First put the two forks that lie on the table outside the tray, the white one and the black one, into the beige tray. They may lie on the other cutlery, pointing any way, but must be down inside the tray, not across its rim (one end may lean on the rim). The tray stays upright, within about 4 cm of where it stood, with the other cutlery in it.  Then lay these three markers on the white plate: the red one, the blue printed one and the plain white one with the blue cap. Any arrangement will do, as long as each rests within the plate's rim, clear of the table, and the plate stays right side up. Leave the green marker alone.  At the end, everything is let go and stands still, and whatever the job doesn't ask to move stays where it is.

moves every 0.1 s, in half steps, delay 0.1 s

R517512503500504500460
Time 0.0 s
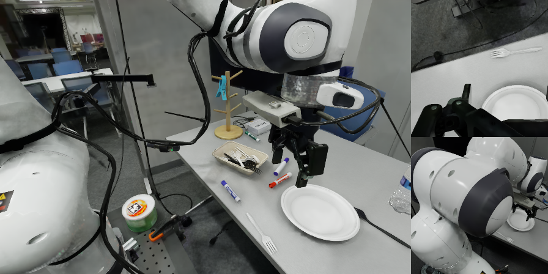C529 R541580341490599492474506596088e444466309

R536522506500508500460
R571546512501522497460
R607566518503536497460
R637586522503552497460
R655598523503562497470
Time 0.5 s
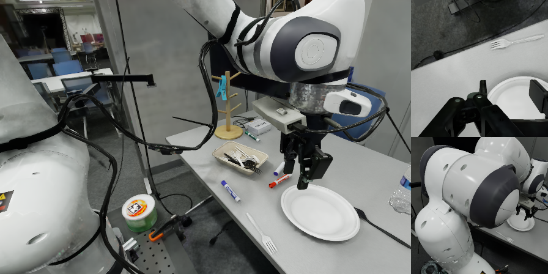C529 R549585342491599493484505599050e452468312

R666606524503572497480
R670608527503578497490
R671606529502582495500
R672604528501584493500
R672602528501584493500
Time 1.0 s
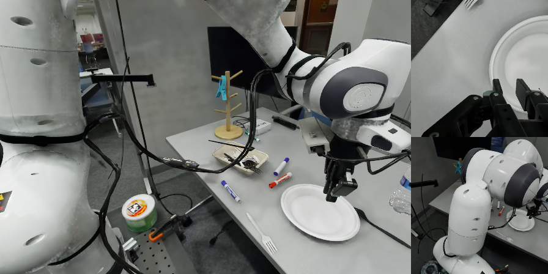C529 R575603346493600498529503596025e478478322

R671602529500582491500
R671600529499578492500
R670602531499572492500
R654592530498560495500
R638582528498548496500
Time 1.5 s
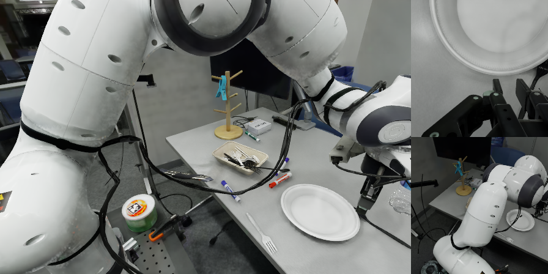C529 R602621350498600501571501571025e499498329

R606564522497534499500
R583546518498526501500
R559528513499518503500
R543516509501512502500
R528508505501508502500
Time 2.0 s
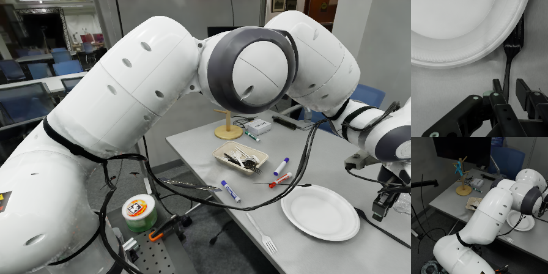C529 R618632354501600500582499557025e509517333

R516502502502506504500
R508500499502506504500
R504498498502506504500
R501500497500504504500
R499500498501504506500
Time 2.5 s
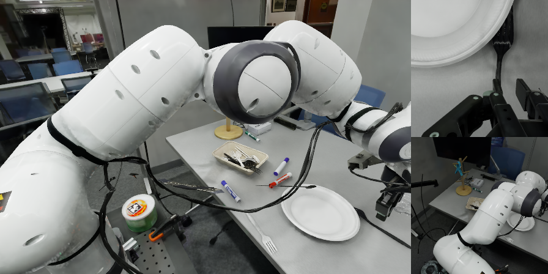C529 R621632354501600500583499555025e511521333

hold
hold
hold
hold
hold
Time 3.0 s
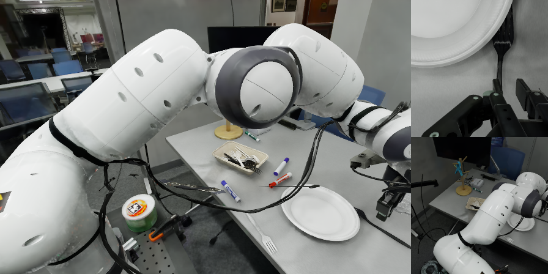C529 R621632354499600500584501554025e512523333

hold
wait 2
R496514500
R493530499
R493542499500502500500
R493550499
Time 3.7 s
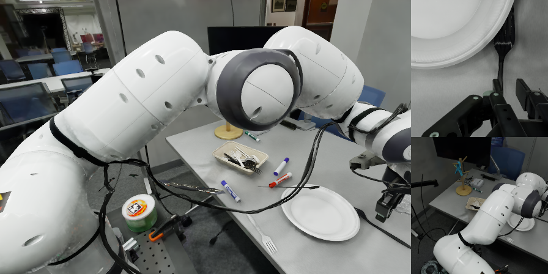C529 R621634354498600500584502554025e512524333

R498546501
R505538502501500493500
R508530503501500493500
R509522505501500493500
R509518505502500495500
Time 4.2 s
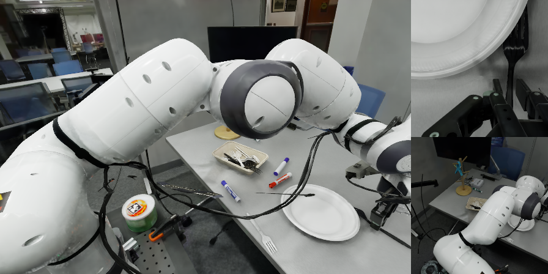C529 R619641353497600499585503553025e513527334

R510514507502500495500
R510512507502500495500
R511512506501500493500
R511510506501500493500
R511508506501500493500
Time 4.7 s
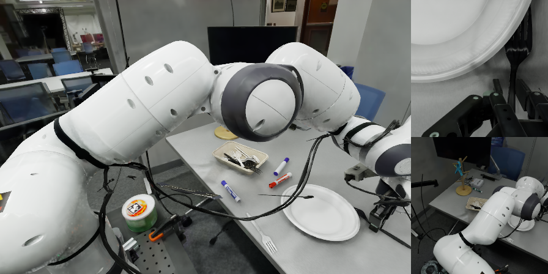C529 R619643353497600499585503553025e513528334

R510508507502500495500
R510508507502500495500
R507508506
R502508505
R500508504
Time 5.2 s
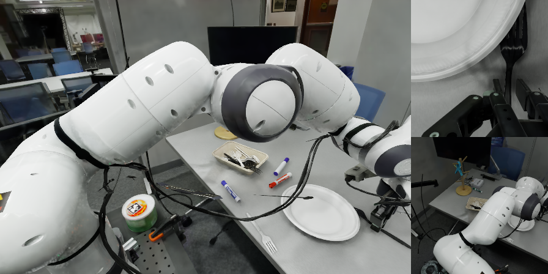C529 R620643353499600500585501553024e513528334

R499508503
R497508503
R496508502
R496506502
R496506502
R496506502
R496506502
R496506500
R496504500500500500475
R496500500500500500475
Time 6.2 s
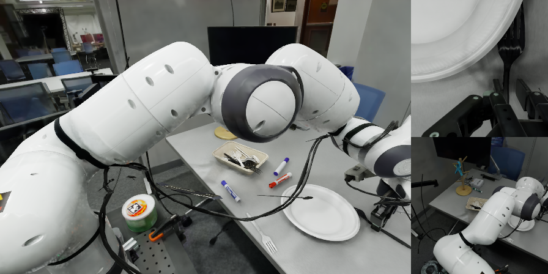C529 R621643354500600500585500553023e513528334

R493500499501500502478
R492500497499500503488
R493494494499500503491
R494488496499500503491
R500486496499500503491
R507486497
R509486476
R511486456
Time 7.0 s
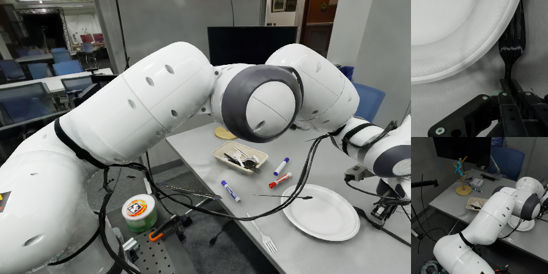C529 R621643354501600500585499553009e513528333

R513486417
R514484384
R512482376
R500500500500500500491
R500500500
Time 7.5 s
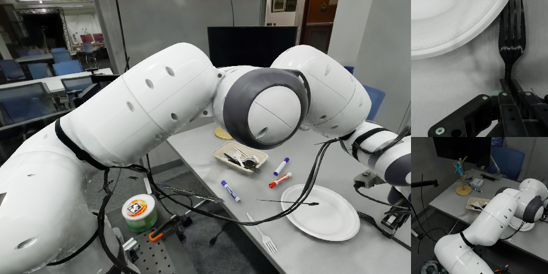C529 R624643346501600501587499550009e514529330

R496500521
R496500520
R497500512
R496500506
R498500505
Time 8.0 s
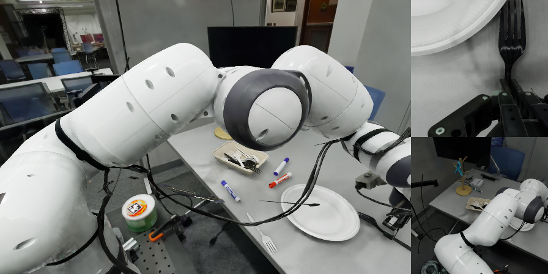C529 R624643347501600502586498550009e514529330

R498500505
R497492503
R497484503
R501476497
R507468490
R512456482
R518446472
R515428469
R506416469
R483400486
R464388503498498505491
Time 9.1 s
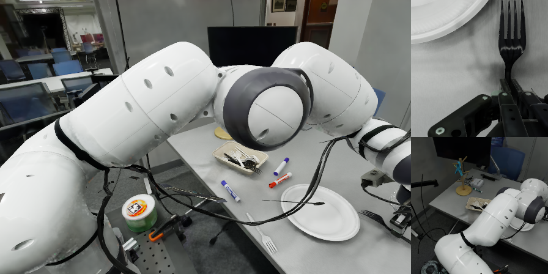C529 R627638345503600502587496550009e514527329

R429398536499498507491
R395414564498498510491
R367434590498500510491
R353448603500502509491
R351456604501502506491
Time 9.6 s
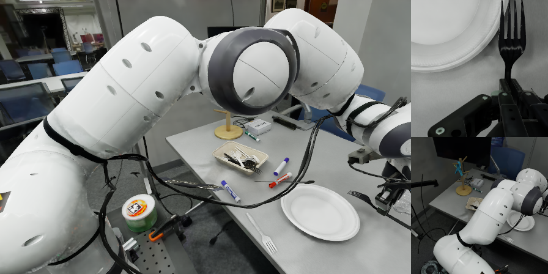C529 R618628358501600503586497550009e508516333

R352458599
R354458596502502504491
R358456594502504505491
R361456595504504505491
R365454595504504505491
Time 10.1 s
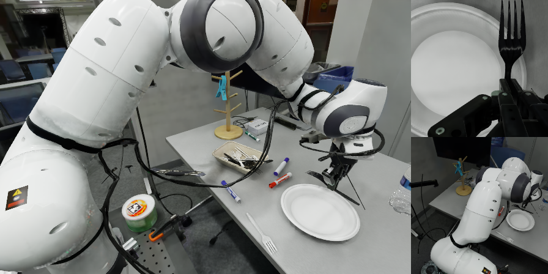C529 R594627382498600504587499550009e497504342

R368456596505504502491
R371456597505504502491
R371458597505504502491
R372458597506504504491
R375460598506504504491
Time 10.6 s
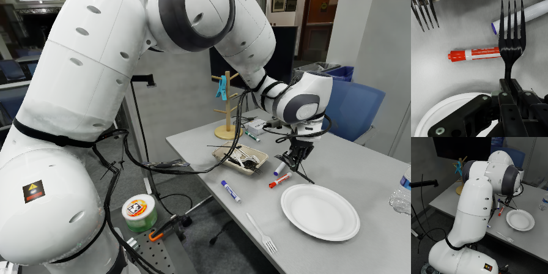C529 R571625406496600507588500548009e487497348

R379460596503504503491
R381460597503504503491
R384460598
R386462597505502502491
R388464598
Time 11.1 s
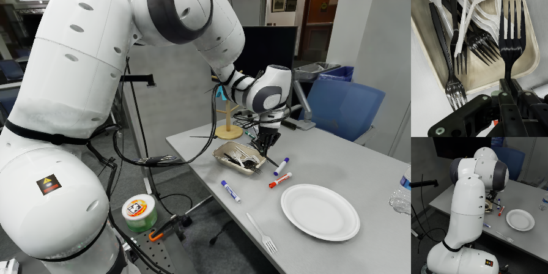C529 R549623429494599510588501547009e479494354

R403480583
R417496570
R448516545
R472534526
R494538507
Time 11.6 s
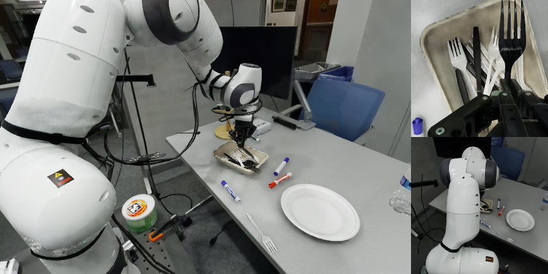C529 R530624446493599512588501548009e473495360

R506536499
R513522499
R512510501
R511500504
R511496506
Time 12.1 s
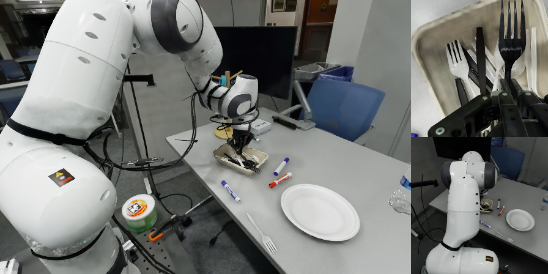C529 R529633446494599511588501547009e474499363

R511490506
R511486506
R511484506
R511482506
R508484503
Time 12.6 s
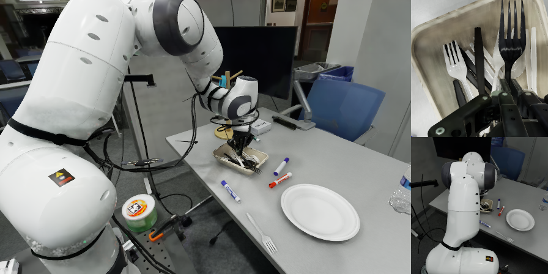C529 R529634446494599511589500546009e474500364

R505488498
R502492495
R500494491
R499496492
R497496493
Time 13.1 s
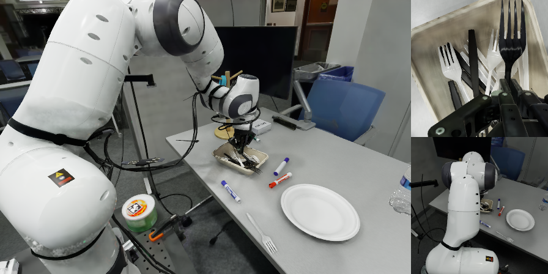C529 R531633447494599512589499546009e474500363

R495496494
R496494495
R498494496
R498496496
hold
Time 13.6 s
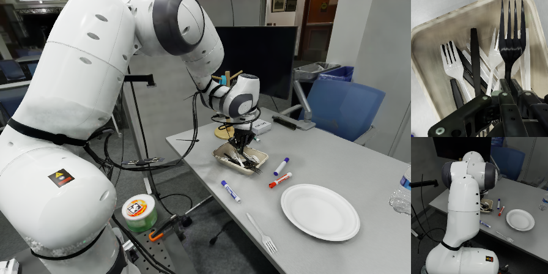C529 R530632447494599512588500547009e474500363

hold
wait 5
R502504490495500498491
R507508481491498495491
R510508478490498493491
R509508481490498493491
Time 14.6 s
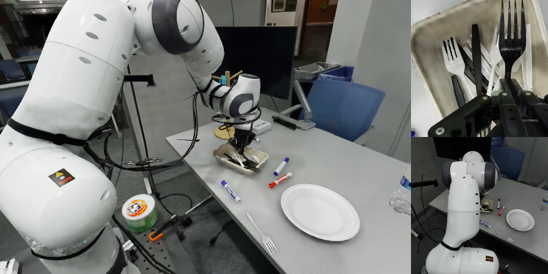C529 R531633445493599510588501547009e474499363

R505506487493498494491
R503504492496498495491
R503502497
R503502497
R505500498
R505500498
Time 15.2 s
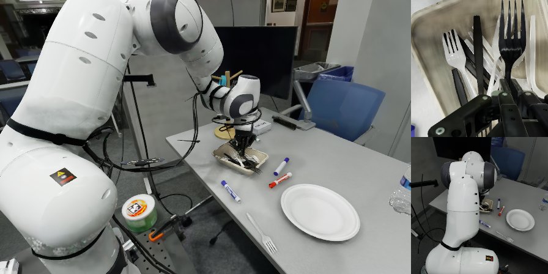C529 R531634443494599508588501548009e474499364

hold
hold
hold
hold
hold
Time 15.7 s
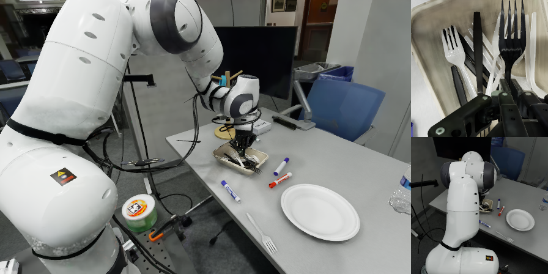C529 R532634443496600507587500549009e474499364

hold
hold
hold
R501500502500500500516
R501500502500500500516
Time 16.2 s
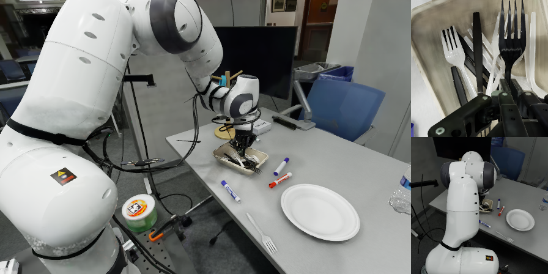C529 R532634443496600507588500548009e473499364

R500480500500500500516
R501460497500500500507
R501440473
R499426448
R491440397496502502500
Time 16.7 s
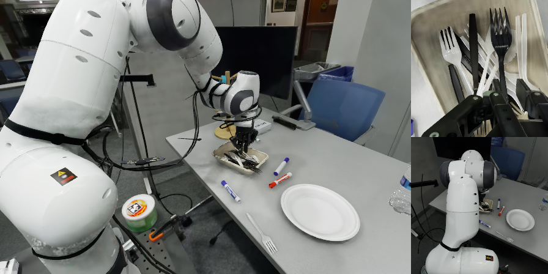C529 R533629443497600508588499548025e472497362

R486458357495502502500
R481484326495502502500
R483502315496502502500
R484514312497502499500
R483518315499502498500
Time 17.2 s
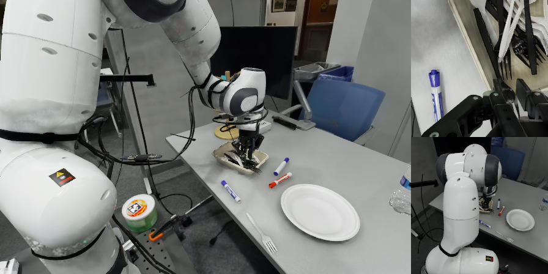C529 R533624417497600504590501543025e469485351

R483518319499502498500
R484516323499502498500
R489512328498500496500
R492510330498500496500
R493508352
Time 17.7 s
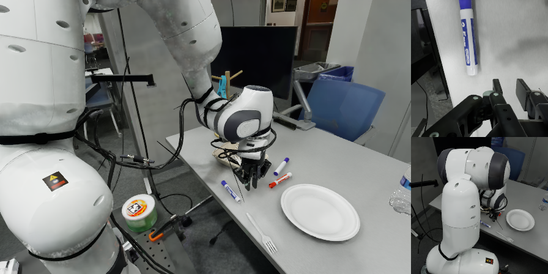C529 R531630383498600500593502538025e468479340

R495506371501498497500
R499500404
R501498429503496497500
R505494456503494497500
R507494471503494497500
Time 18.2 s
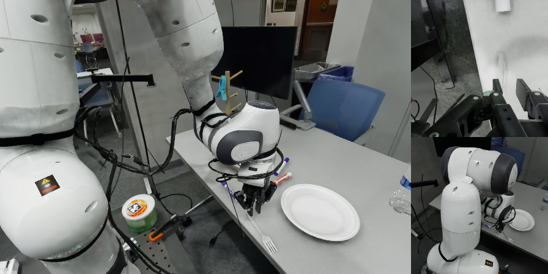C529 R529633362498600498594502535025e468476333

R508492483504494498500
R511492491504494498500
R513492494504494498500
R514492496503494497500
R512492497503494497500
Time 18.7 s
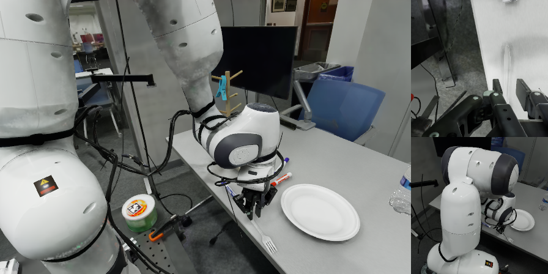C529 R529633359498600498594502535025e467475332

R512492497504494498500
R509492496
R507494497
R501496502
R496500506
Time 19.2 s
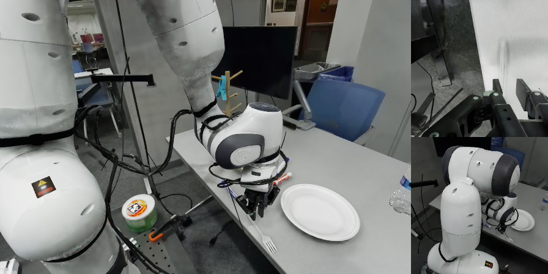C529 R531632358500600500593500538025e467475331

R494502507
R495502504
hold
hold
hold
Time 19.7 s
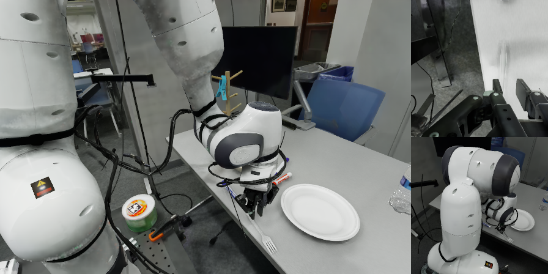C529 R530632359499600500592500538025e467475331

hold
R502518499
R502534499
R502546499
R504556498
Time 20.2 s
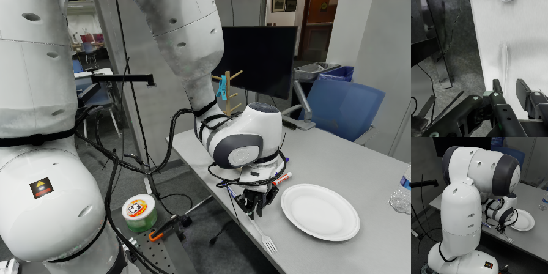C529 R530632359499600501593501538025e468475331

R505556498
R508552499
R512542501
R515536504
R516530506
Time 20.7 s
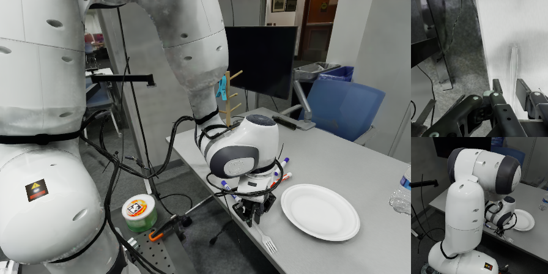C529 R528639358499600501593501537025e472478335

R516526506
R516524506
R516522506
R514520507
R514518507
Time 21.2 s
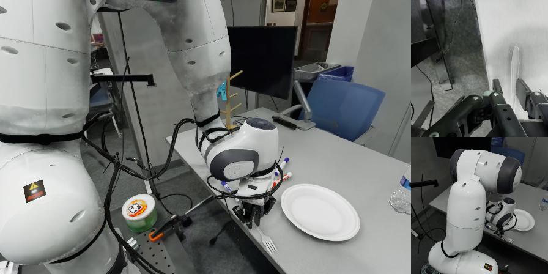C529 R528641358499600500593501538025e474480336

R514516507
R514516507
R516514506
R513514505
R508512503
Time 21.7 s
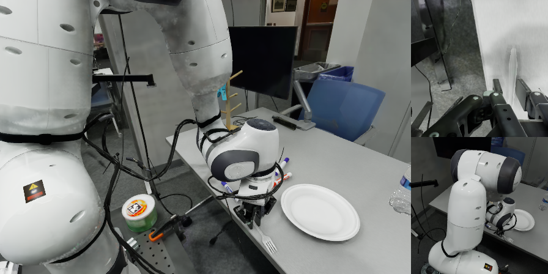C529 R529642358499600500593501538025e475481336

R504506500
R500500500
hold
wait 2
R500500500500500500475
R500500500500500500475
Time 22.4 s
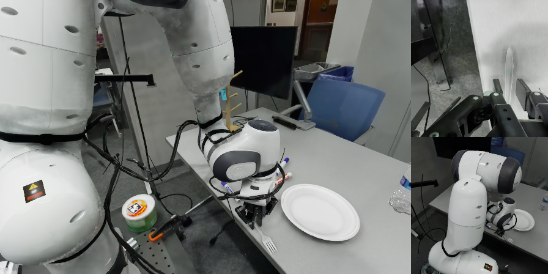C529 R530643359499600500593500538023e476481337

R497500499500500500478
R497500497500500500488
R496480500500500500494
R496462500500500500494
R495438522500500500494
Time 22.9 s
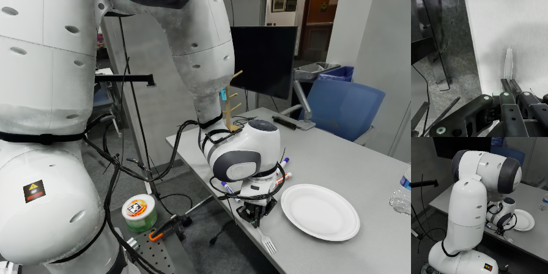C529 R531643359500600500593500538006e475481337

R491414543
R483408589
R479410624499500503494
R476426647499498503494
R477444655
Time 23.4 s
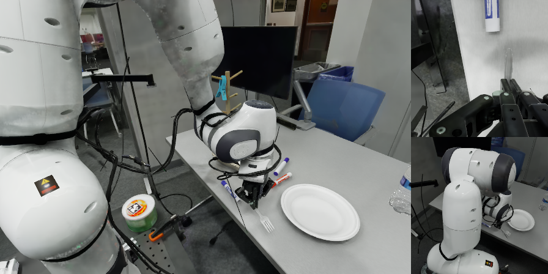C529 R531632372501600502592499540006e469478337

R481458653496498502494
R485468653
R490476654495498502494
R493482655492498501494
R496484657492498501494
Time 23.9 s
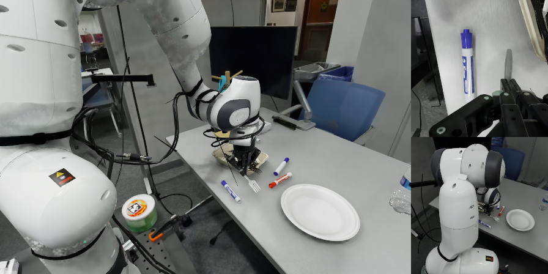C529 R526624403500600504590498544006e464479344

R497484659492498501494
R497488659491498500494
R499492658493500499494
R500508642493500499494
R501524624493502499494
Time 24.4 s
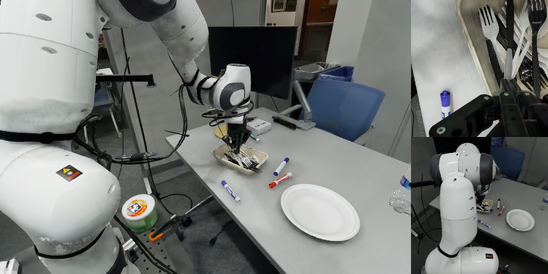C529 R524622433499600504588499548006e465487355

R505540590490504498494
R505550561490504498494
R507548534492504497494
R506540519493504499494
R507526510495504498494
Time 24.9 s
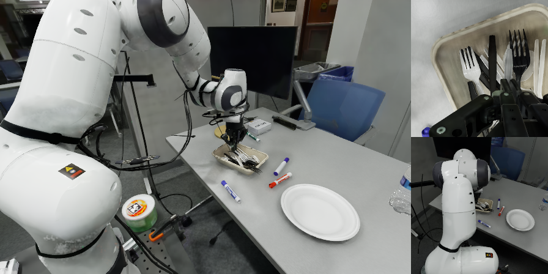C529 R523630447498600502587500549006e467497365

R503516507495506498494
R503508507497506497494
R502504505497506497494
R502498505498504496494
R502494505498504496494
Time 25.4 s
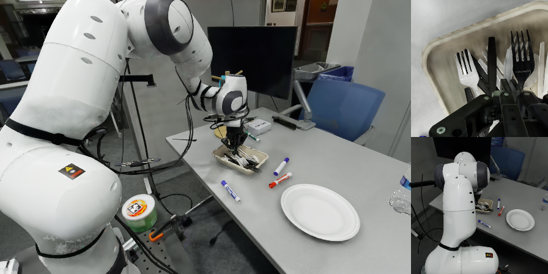C529 R524635447498600501587501549006e469501368

R502492505
R502492505
R502492505498504496494
R502494504
R499494503
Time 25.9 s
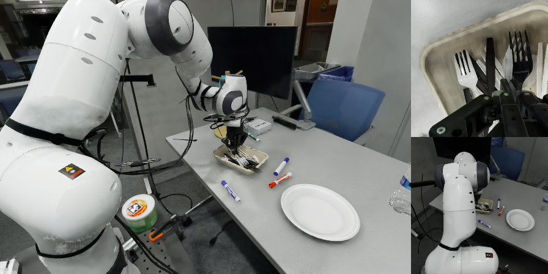C529 R524634448499600501588501548006e469501368

hold
hold
hold
R500498496
R502498495
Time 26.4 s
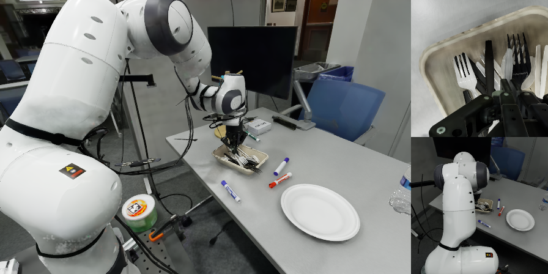C529 R524634449500600501588500547006e468501368

R502498495
R502498495
R502498495
R500498496
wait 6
R500498500500500500528
R500498500500500500528
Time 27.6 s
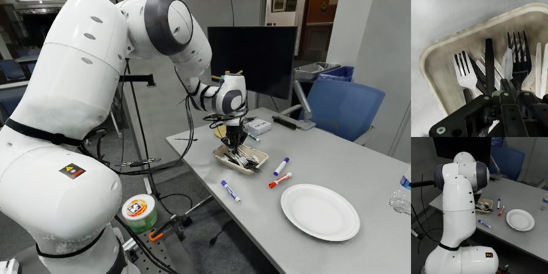C529 R524634448500600500588500547006e468501368

R499480498500500500527
R499462498500500500517
R495448474500500500507
R489442450
R478454402500502500500
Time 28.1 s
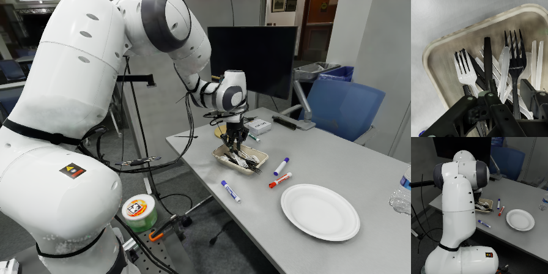C529 R525630448500600500588500547034e467498366

R467468363501504502500
R459486336501506502500
R457496326504504498500
R456504329505504498500
R456506333507504497500
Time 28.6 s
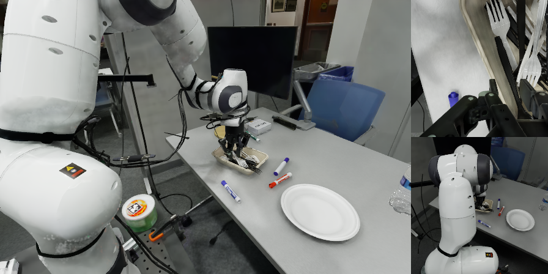C529 R521626425499600497591502542033e464487356

R462506357508502499500
R469506378508500499500
R480508412507498497500
R488512440509496496500
R494512468509496496500
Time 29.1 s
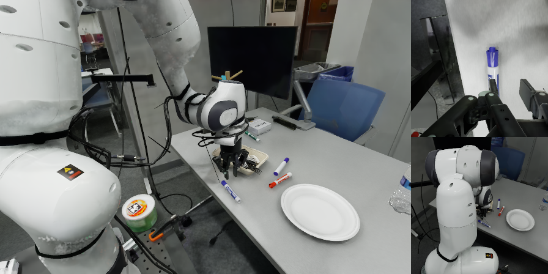C529 R515629401498600497592503540033e461479346

R500514485507496497500
R503508497507498497500
R505504502507498497500
R506502504507498497500
R506502504507498497500
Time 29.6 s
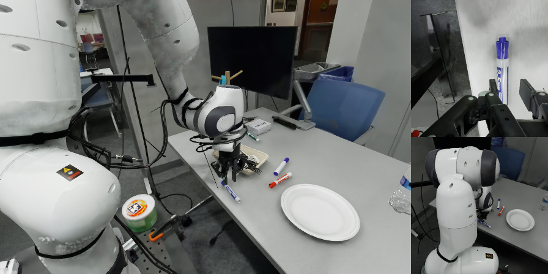C529 R514631397498600497591503540033e461478345

R506502504507498497500
R506502504507498497500
R503502503506498499500
hold
hold
hold
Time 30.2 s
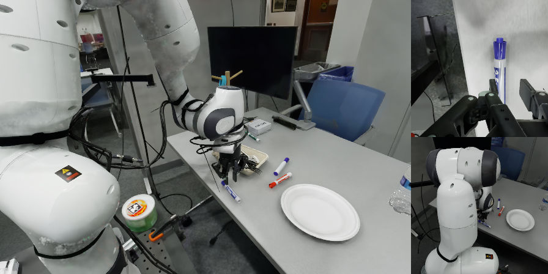C529 R515631397500600500591501541033e462478345

hold
hold
hold
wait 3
R498518496
R497536493500496500500
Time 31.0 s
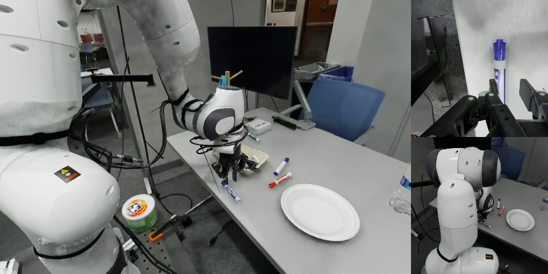C529 R514632398499600500591501541033e462479345

R497550493
R499560492
R500558496
R504552500
R505540502
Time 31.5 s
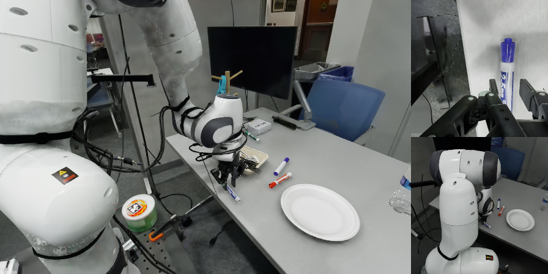C529 R513638396499600501590501543033e464481347

R507532506
R508522507
R509516509
R509514509
R509512511
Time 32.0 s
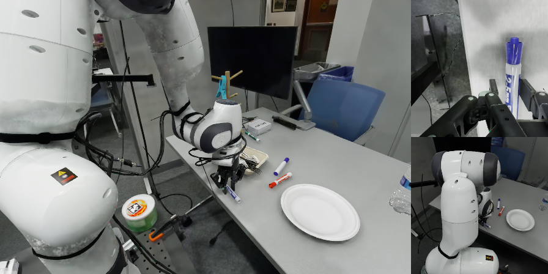C529 R513641396499600500590501543033e466483350

R510512508
R509512509
R507510506
R503508503
hold
hold
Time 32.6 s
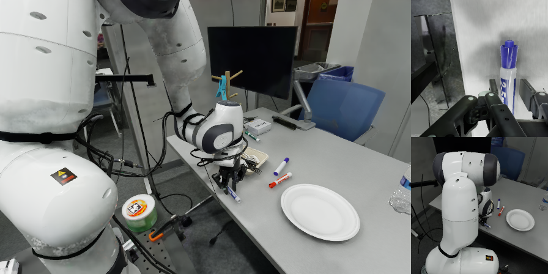C529 R514643397499600500590501543033e467484351

R499496498
R499496498
R499496498
R497496499
R497496499
R497496499
R497496499
R497496499
R497496499500498500466
R497496499500498500466
R497496499500498500469
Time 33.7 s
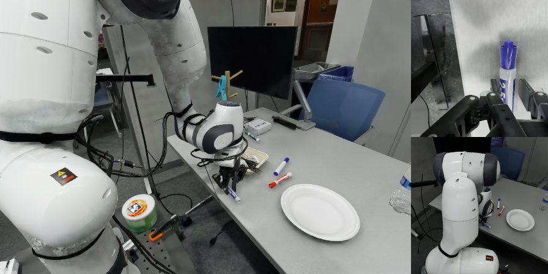C529 R514643397499600500590500543025e467485351

R497496497500500500480
R498476496500500500483
R500458496500500500483
R523438483500494500483
R544426467498488501490
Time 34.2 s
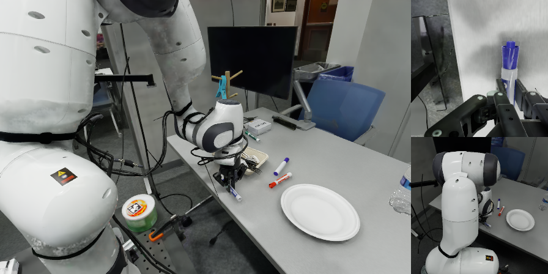C529 R515641398500600501590499544017e467483350

R581434442496460502490
R611446424495434502490
R622468419494416501490
R625484427494406501490
R612498441495400502490
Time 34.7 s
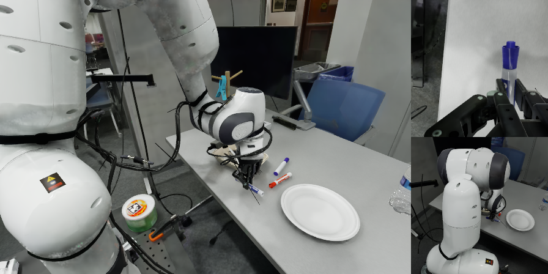C529 R532630388501600502571498571017e469479341

R601506452495398502490
R599512458495396502490
R600516459493396503490
R604518458493396503490
R607520456493396503490
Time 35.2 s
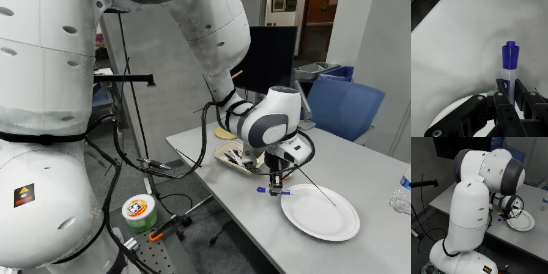C529 R551628377502600502513498599017e478481334

R617520452493398503490
R622522450495398504490
R626530448495406504490
R628538447495416504490
R608550458495444504490
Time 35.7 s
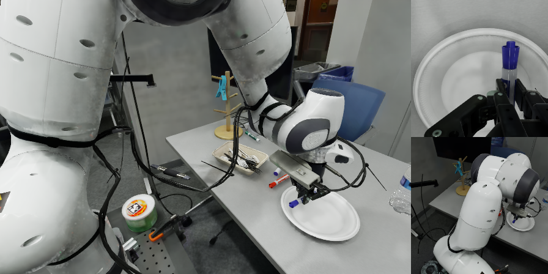C529 R571628367502600502451499587017e489487328

R589560469495468504490
R559564485495484504490
R538564496495492504490
R522558501495494504490
R514550502495496504490
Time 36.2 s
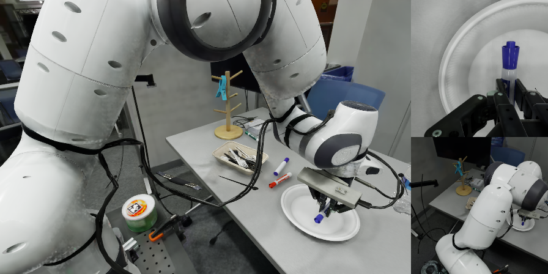C529 R584635361501600502436499577017e498495326

R512540501495498502490
R511534500
R511526500
R511522500
R509520500
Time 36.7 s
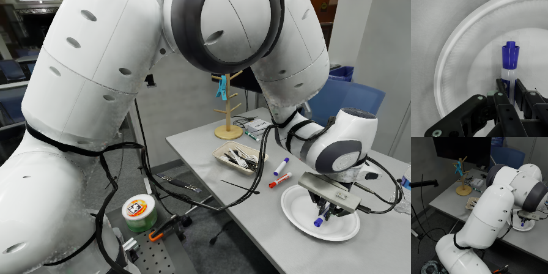C529 R584639361500600502436499577017e501499326

R508520499
R508520499
R506518499
R504514500
R502506499
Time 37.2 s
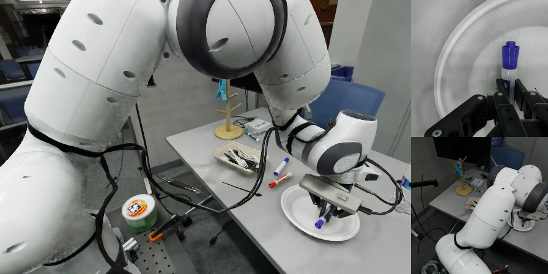C529 R585641361500600501435500576017e502500327

hold
R497496499
R497494499
R497496497
R497496497
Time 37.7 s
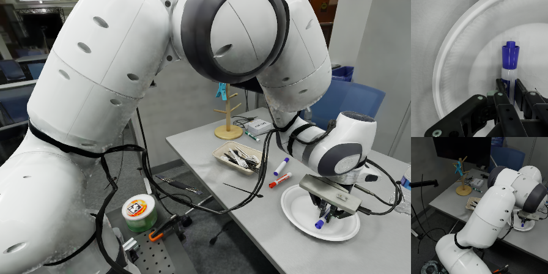C529 R586642362500600500436500577017e502501327

R498496495
R498496496
R498496496
R497496499
R497496499
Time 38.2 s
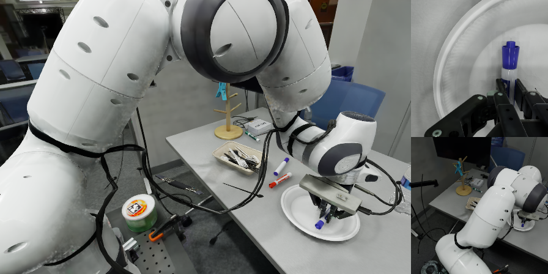C529 R586642362500600499436500577017e502501327

R497496499
R497496499500500500517
R497496499500500500517
R498478501500500500517
R496460502500500500509
R492444530
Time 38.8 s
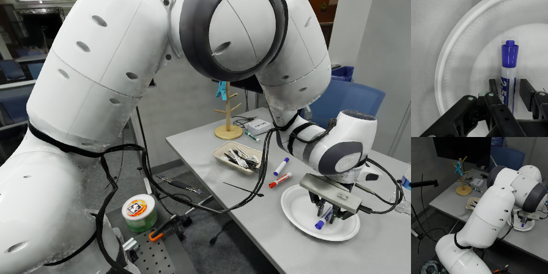C529 R586641362500600499436500577034e502500328

R486436557500498500500
R479448604503494501500
R473464639503492501500
R472484664503490501500
R477500673503488501500
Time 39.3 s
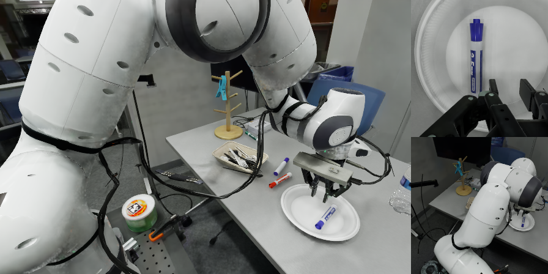C529 R583630376500600499433501574033e497497332

R484512674501486502500
R492522672501486502500
R497528670503486501500
R501530668503488501500
R504530651503490501500
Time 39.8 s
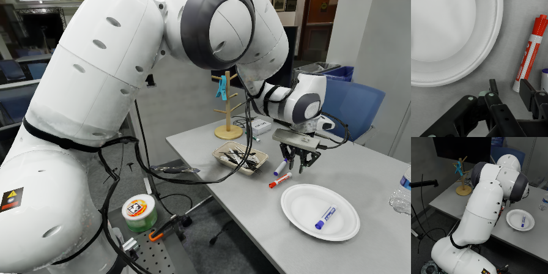C529 R576627408500600499426501568033e495502344

R506530635503492501500
R510528605
R514528581
R516526556
R516524541
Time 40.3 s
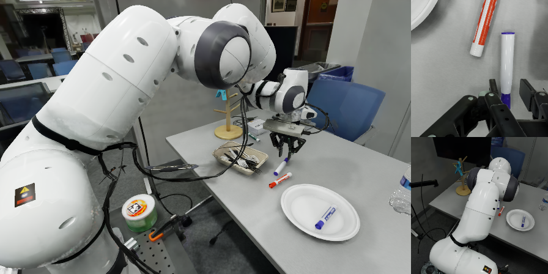C529 R574628428501600498423502564033e495511353

R514524527
R513522518
R510522513
R508520512
R508520512
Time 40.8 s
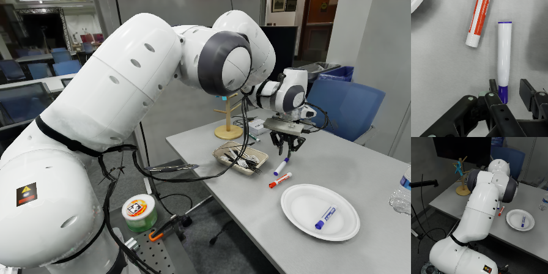C529 R575629431501600498423502564033e496515355

R505520511
R504518509
R505514506
R505506502
R504500500
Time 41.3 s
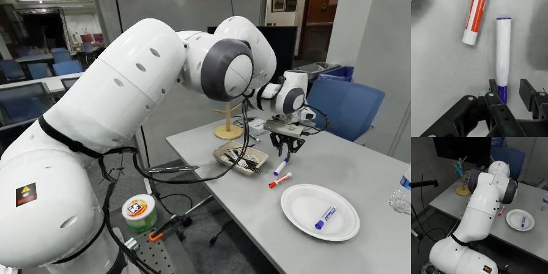C529 R575632433500600499423501564033e497517356

R502496499
R497496499
R496496500
R495498498
R497498497
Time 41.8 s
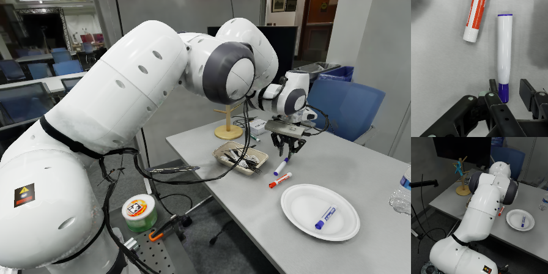C529 R576632433500600500424500565033e498518355

R497498497
R497498497
R497498497
R497498497
R492512493500496500500
R486524489500494500500
R484538489500492500500
R488546492500490500500
R497546499504492498500
R502544504505494496500
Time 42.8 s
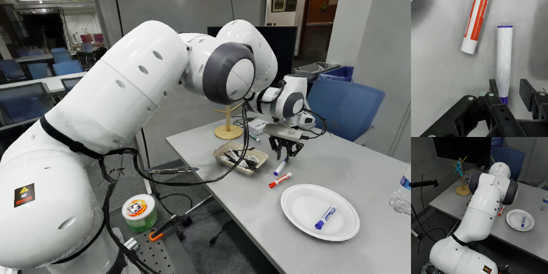C529 R573636431498600497422500563033e498518355

R505540506505496496500
R508534507505496496500
R508528507505496496500
R510522508505496496500
R511518510505496496500
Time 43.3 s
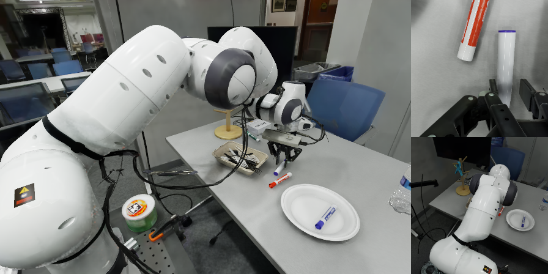C529 R573641430498600497422500562033e499521356

R513514510505496496500
R513512510506496495500
R514510511506496495500
R513510510505498496500
R510512508505498496500
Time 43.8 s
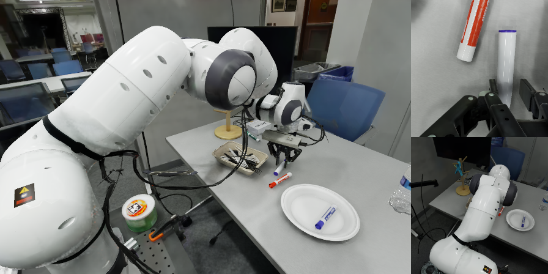C529 R573641430498600498422500562033e499521356

R510510507
R508508503
R504504500
R504500500
hold
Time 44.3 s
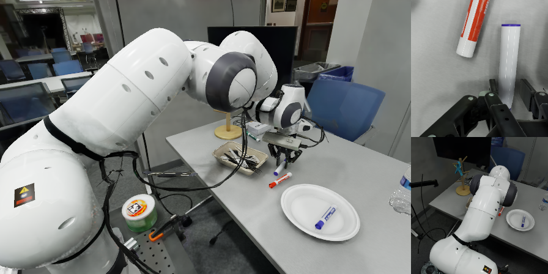C529 R574643431500600500421500561033e499522356

hold
hold
hold
R499498503500500500466
R498498501500500500466
R498498501500500500469
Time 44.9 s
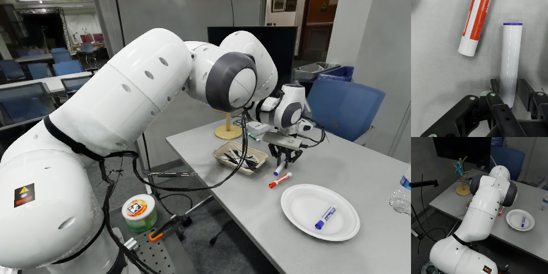C529 R574643431500600500421500561025e499522356

R498498501500500500480
R497480499500500500482
R497462499500500500482
R500442476501500502482
R503424453
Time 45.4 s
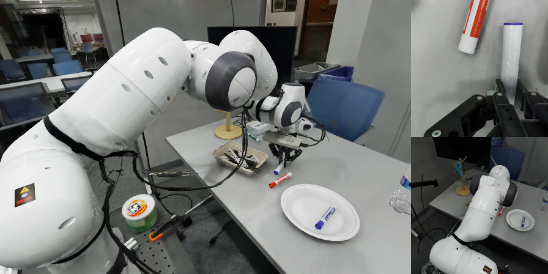C529 R575641432501600500421501561018e499521355

R503426404497506503490
R499434360496510506490
R494452330496516506490
R491466318498518505490
R488474317500520504490
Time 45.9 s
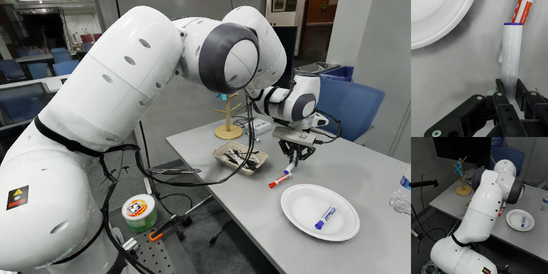C529 R581631416501600499425501566018e498511348

R484480323502520504490
R483484330502518504490
R482490337503516501490
R481504360503512501490
R478516383503508501490
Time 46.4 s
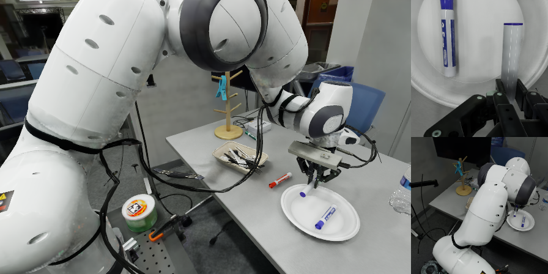C529 R585630384500600499434501575018e498500336

R476530421
R475538450
R477536478
R481536493
R487532499
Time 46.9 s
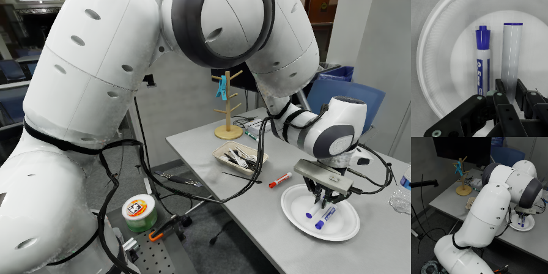C529 R584636369500600499436501577018e499498331

R489530500
R490524502
R492520501
R494514501
R494508501
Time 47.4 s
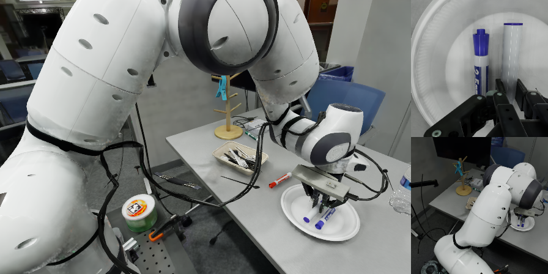C529 R583640369500600499436501577018e500500331

R494506501
R495504502
R495504502
R494504501
R494504501
R494504501
R494502501
R496500502
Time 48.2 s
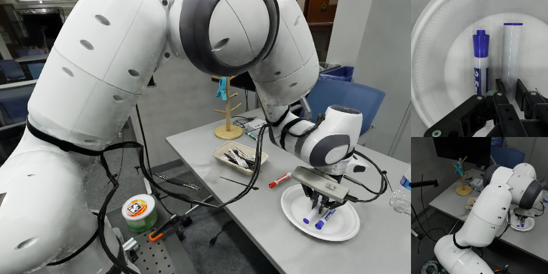C529 R583641369500600499436501576018e501501331

R496498502
hold
hold
hold
hold
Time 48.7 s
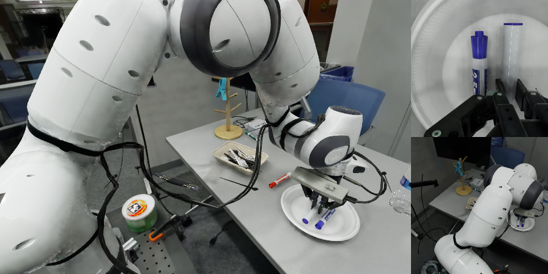C529 R583641370500600500436500576018e501501331

hold
R500498500498500501514
R500498500498500501509
R500480500498500501509
R499462503
R487446525
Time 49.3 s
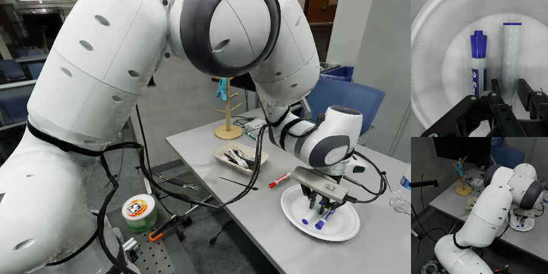C529 R583641370500600500436500576028e500500331

R476434548
R453444585497504503500
R435456615495510504500
R426474634495516504500
R424488639495518502500
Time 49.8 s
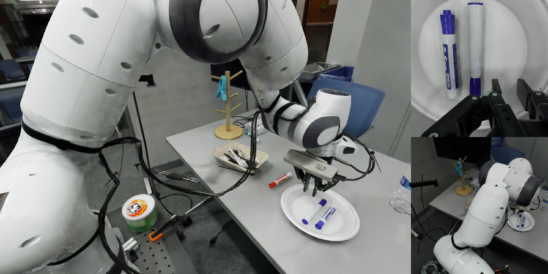C529 R579632384501600502435499576027e496497334

R436496621495516502500
R451498601495516502500
R472500570493514503500
R487502550493512503500
R499504531493510503500
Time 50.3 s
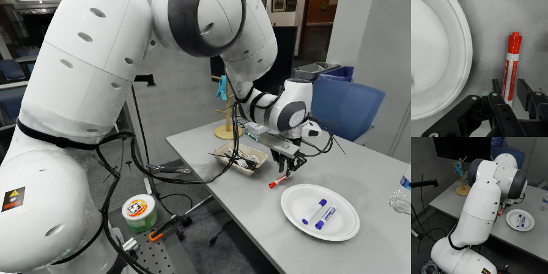C529 R566630406501600502440499580027e491496342

R504508523495508502500
R506510513495508502500
R506510508495508502500
R505508506495506502500
R505508506495506502500
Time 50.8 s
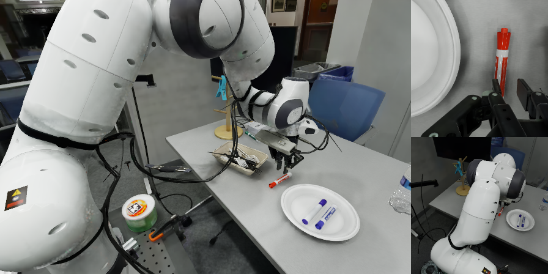C529 R566630408501600502441498580027e491497344

R505506506495506502500
R505506506495506502500
R505506506494506501500
R506506504
R504504500
R504502498
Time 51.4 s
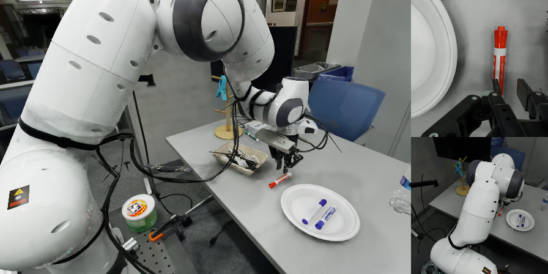C529 R566631410500600500443500582027e492498345

R503500497
R502498495
R500498496
hold
hold
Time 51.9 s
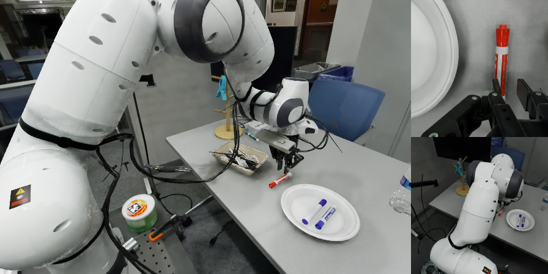C529 R567631409500600499443501582027e492499346

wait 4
R494516496501498502507
R491536495501498502507
R491550495501498502505
R494558496
R500552500
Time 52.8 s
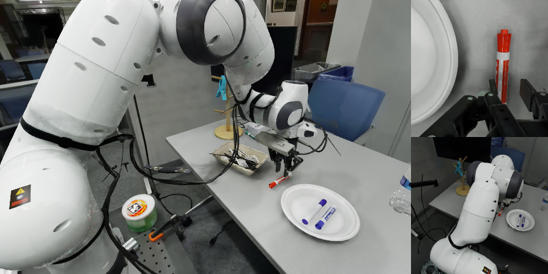C529 R565635408499600498443501582034e492500347

R506544504505498496500
R510534507505498496500
R511526506505498496500
R511516506505498496500
R514510507505498496500
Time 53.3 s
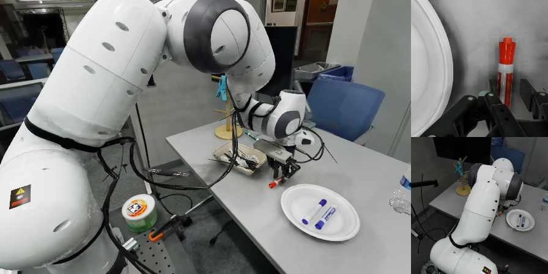C529 R564641408498600498443501582034e494503348

R514508507505500496500
R514506507505500496500
R514506507505500496500
R511508506
R506506504
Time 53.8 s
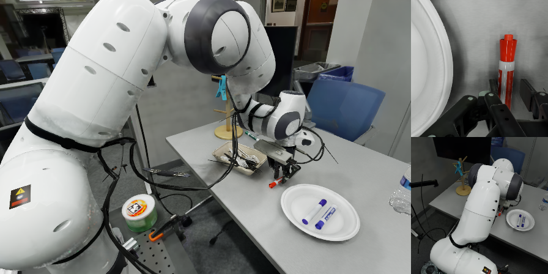C529 R565642408499600499443501582034e494504348

R503504503
hold
hold
hold
hold
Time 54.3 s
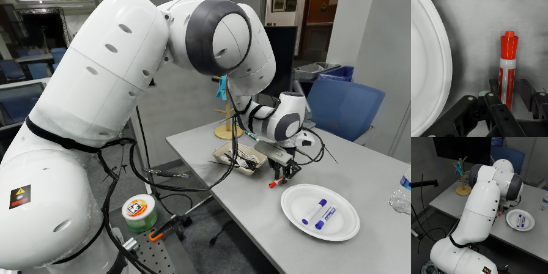C529 R565643409500600499443500582034e495505348

hold
hold
R499500498500498500466
R499500498500498500466
R499500498500498500469
R499500498500498500479
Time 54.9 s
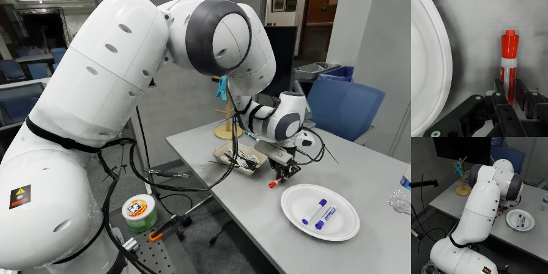C529 R566642409500600500443500582019e495504348

R499482498500500500483
R499464498500500500483
R504440480500500500483
R507420462
R515416416499494503490
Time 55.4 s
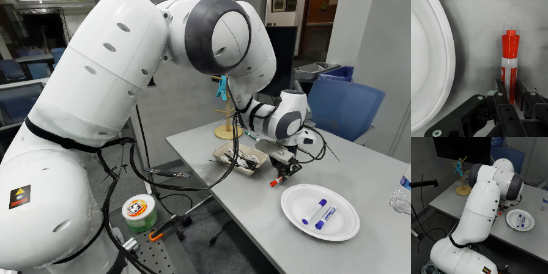C529 R568640409501600500442500582017e494503347

R516422379498490505490
R515444353498488505490
R511462344498488505490
R501490366499490507490
R494510393501492506490
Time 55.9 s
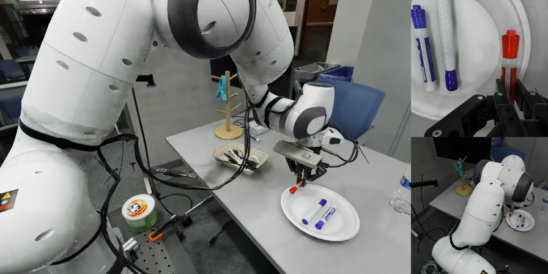C529 R577631387502600499437502578017e494496337

R487526436502496504490
R483534466
R483536490
R486536502
R489532505
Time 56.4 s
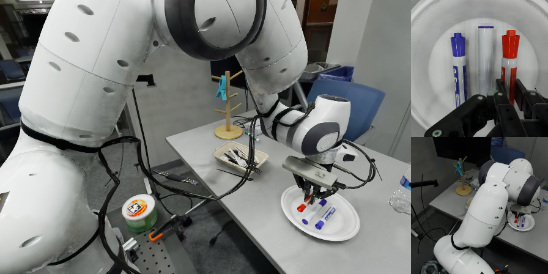C529 R578636374500600499436501576017e497496332

R491526504
R494518505
R495512504
R497506503
R497502503
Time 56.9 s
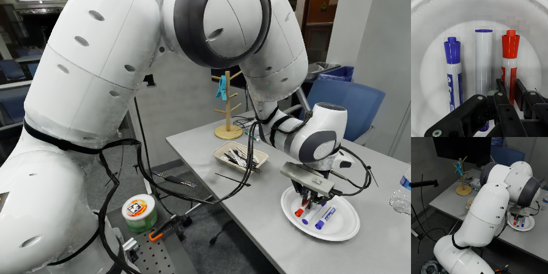C529 R577641374499600499435500576017e498498333

R497500503
R497498503
R497498503
R497498503
R497498503
R497500503
R495500502
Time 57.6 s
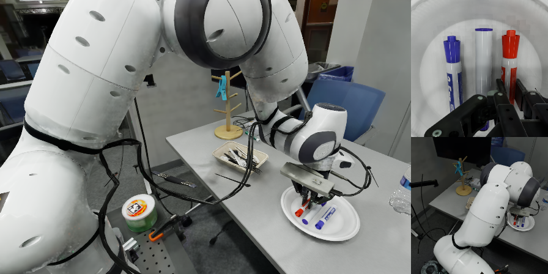C529 R577641374500600499436500576017e498499333

R495500502
R495500502
R496498502
hold
hold
hold
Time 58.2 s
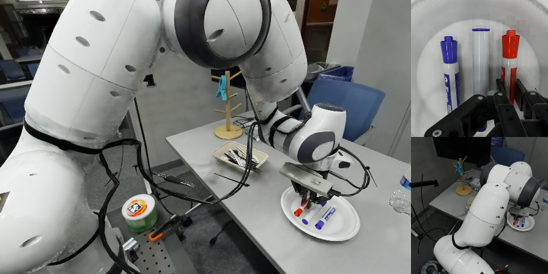C529 R576641375500600500436500576017e498499333

hold
R499498498500500500514
R499496498500500500512
R499478498500500500512
R499458498
R498420496
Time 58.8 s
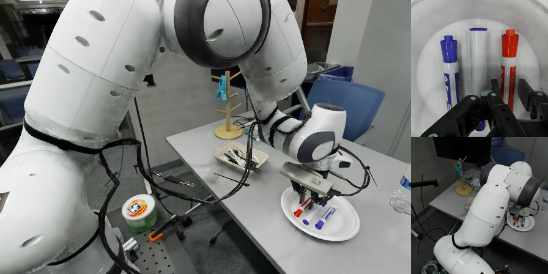C529 R577640375500600500436500577029e498498333

R494388496
R488374492
R483372492498500505500
R479398492496498506500
R477424493496498506500
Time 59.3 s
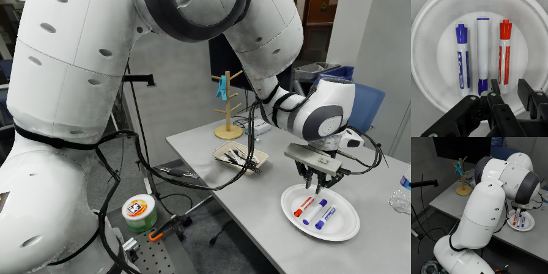C529 R579622376502600501436501577029e491490330

R478452495498500505500
R480472494499500507500
R482486495499500507500
R485492496499500507500
R487494495498500505500
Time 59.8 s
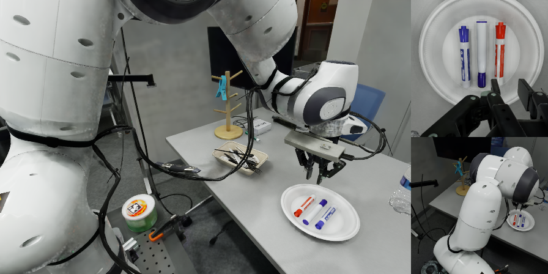C529 R578614375502600501436501576029e487485329

R489494494498500505500
R489494496
R489494496
R492494497
R497494497
R500496496
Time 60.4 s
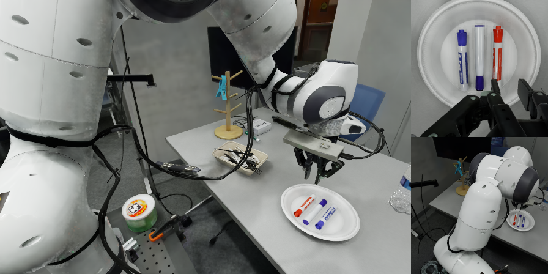C529 R576614375500600500435500576029e486485328

R503498497
hold
hold
hold
hold
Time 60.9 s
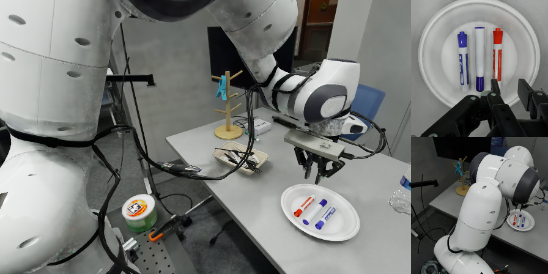C529 R576613375500600500436500576029e486485328

hold
hold
hold
hold
hold
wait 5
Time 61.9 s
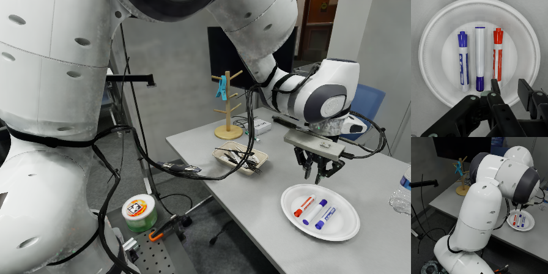C529 R576613375500600500435500576029e486485328

hold
hold
hold
hold
hold
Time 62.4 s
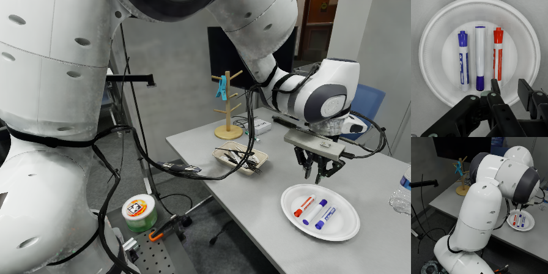C529 R576613375500600500435500576029e486485328

done
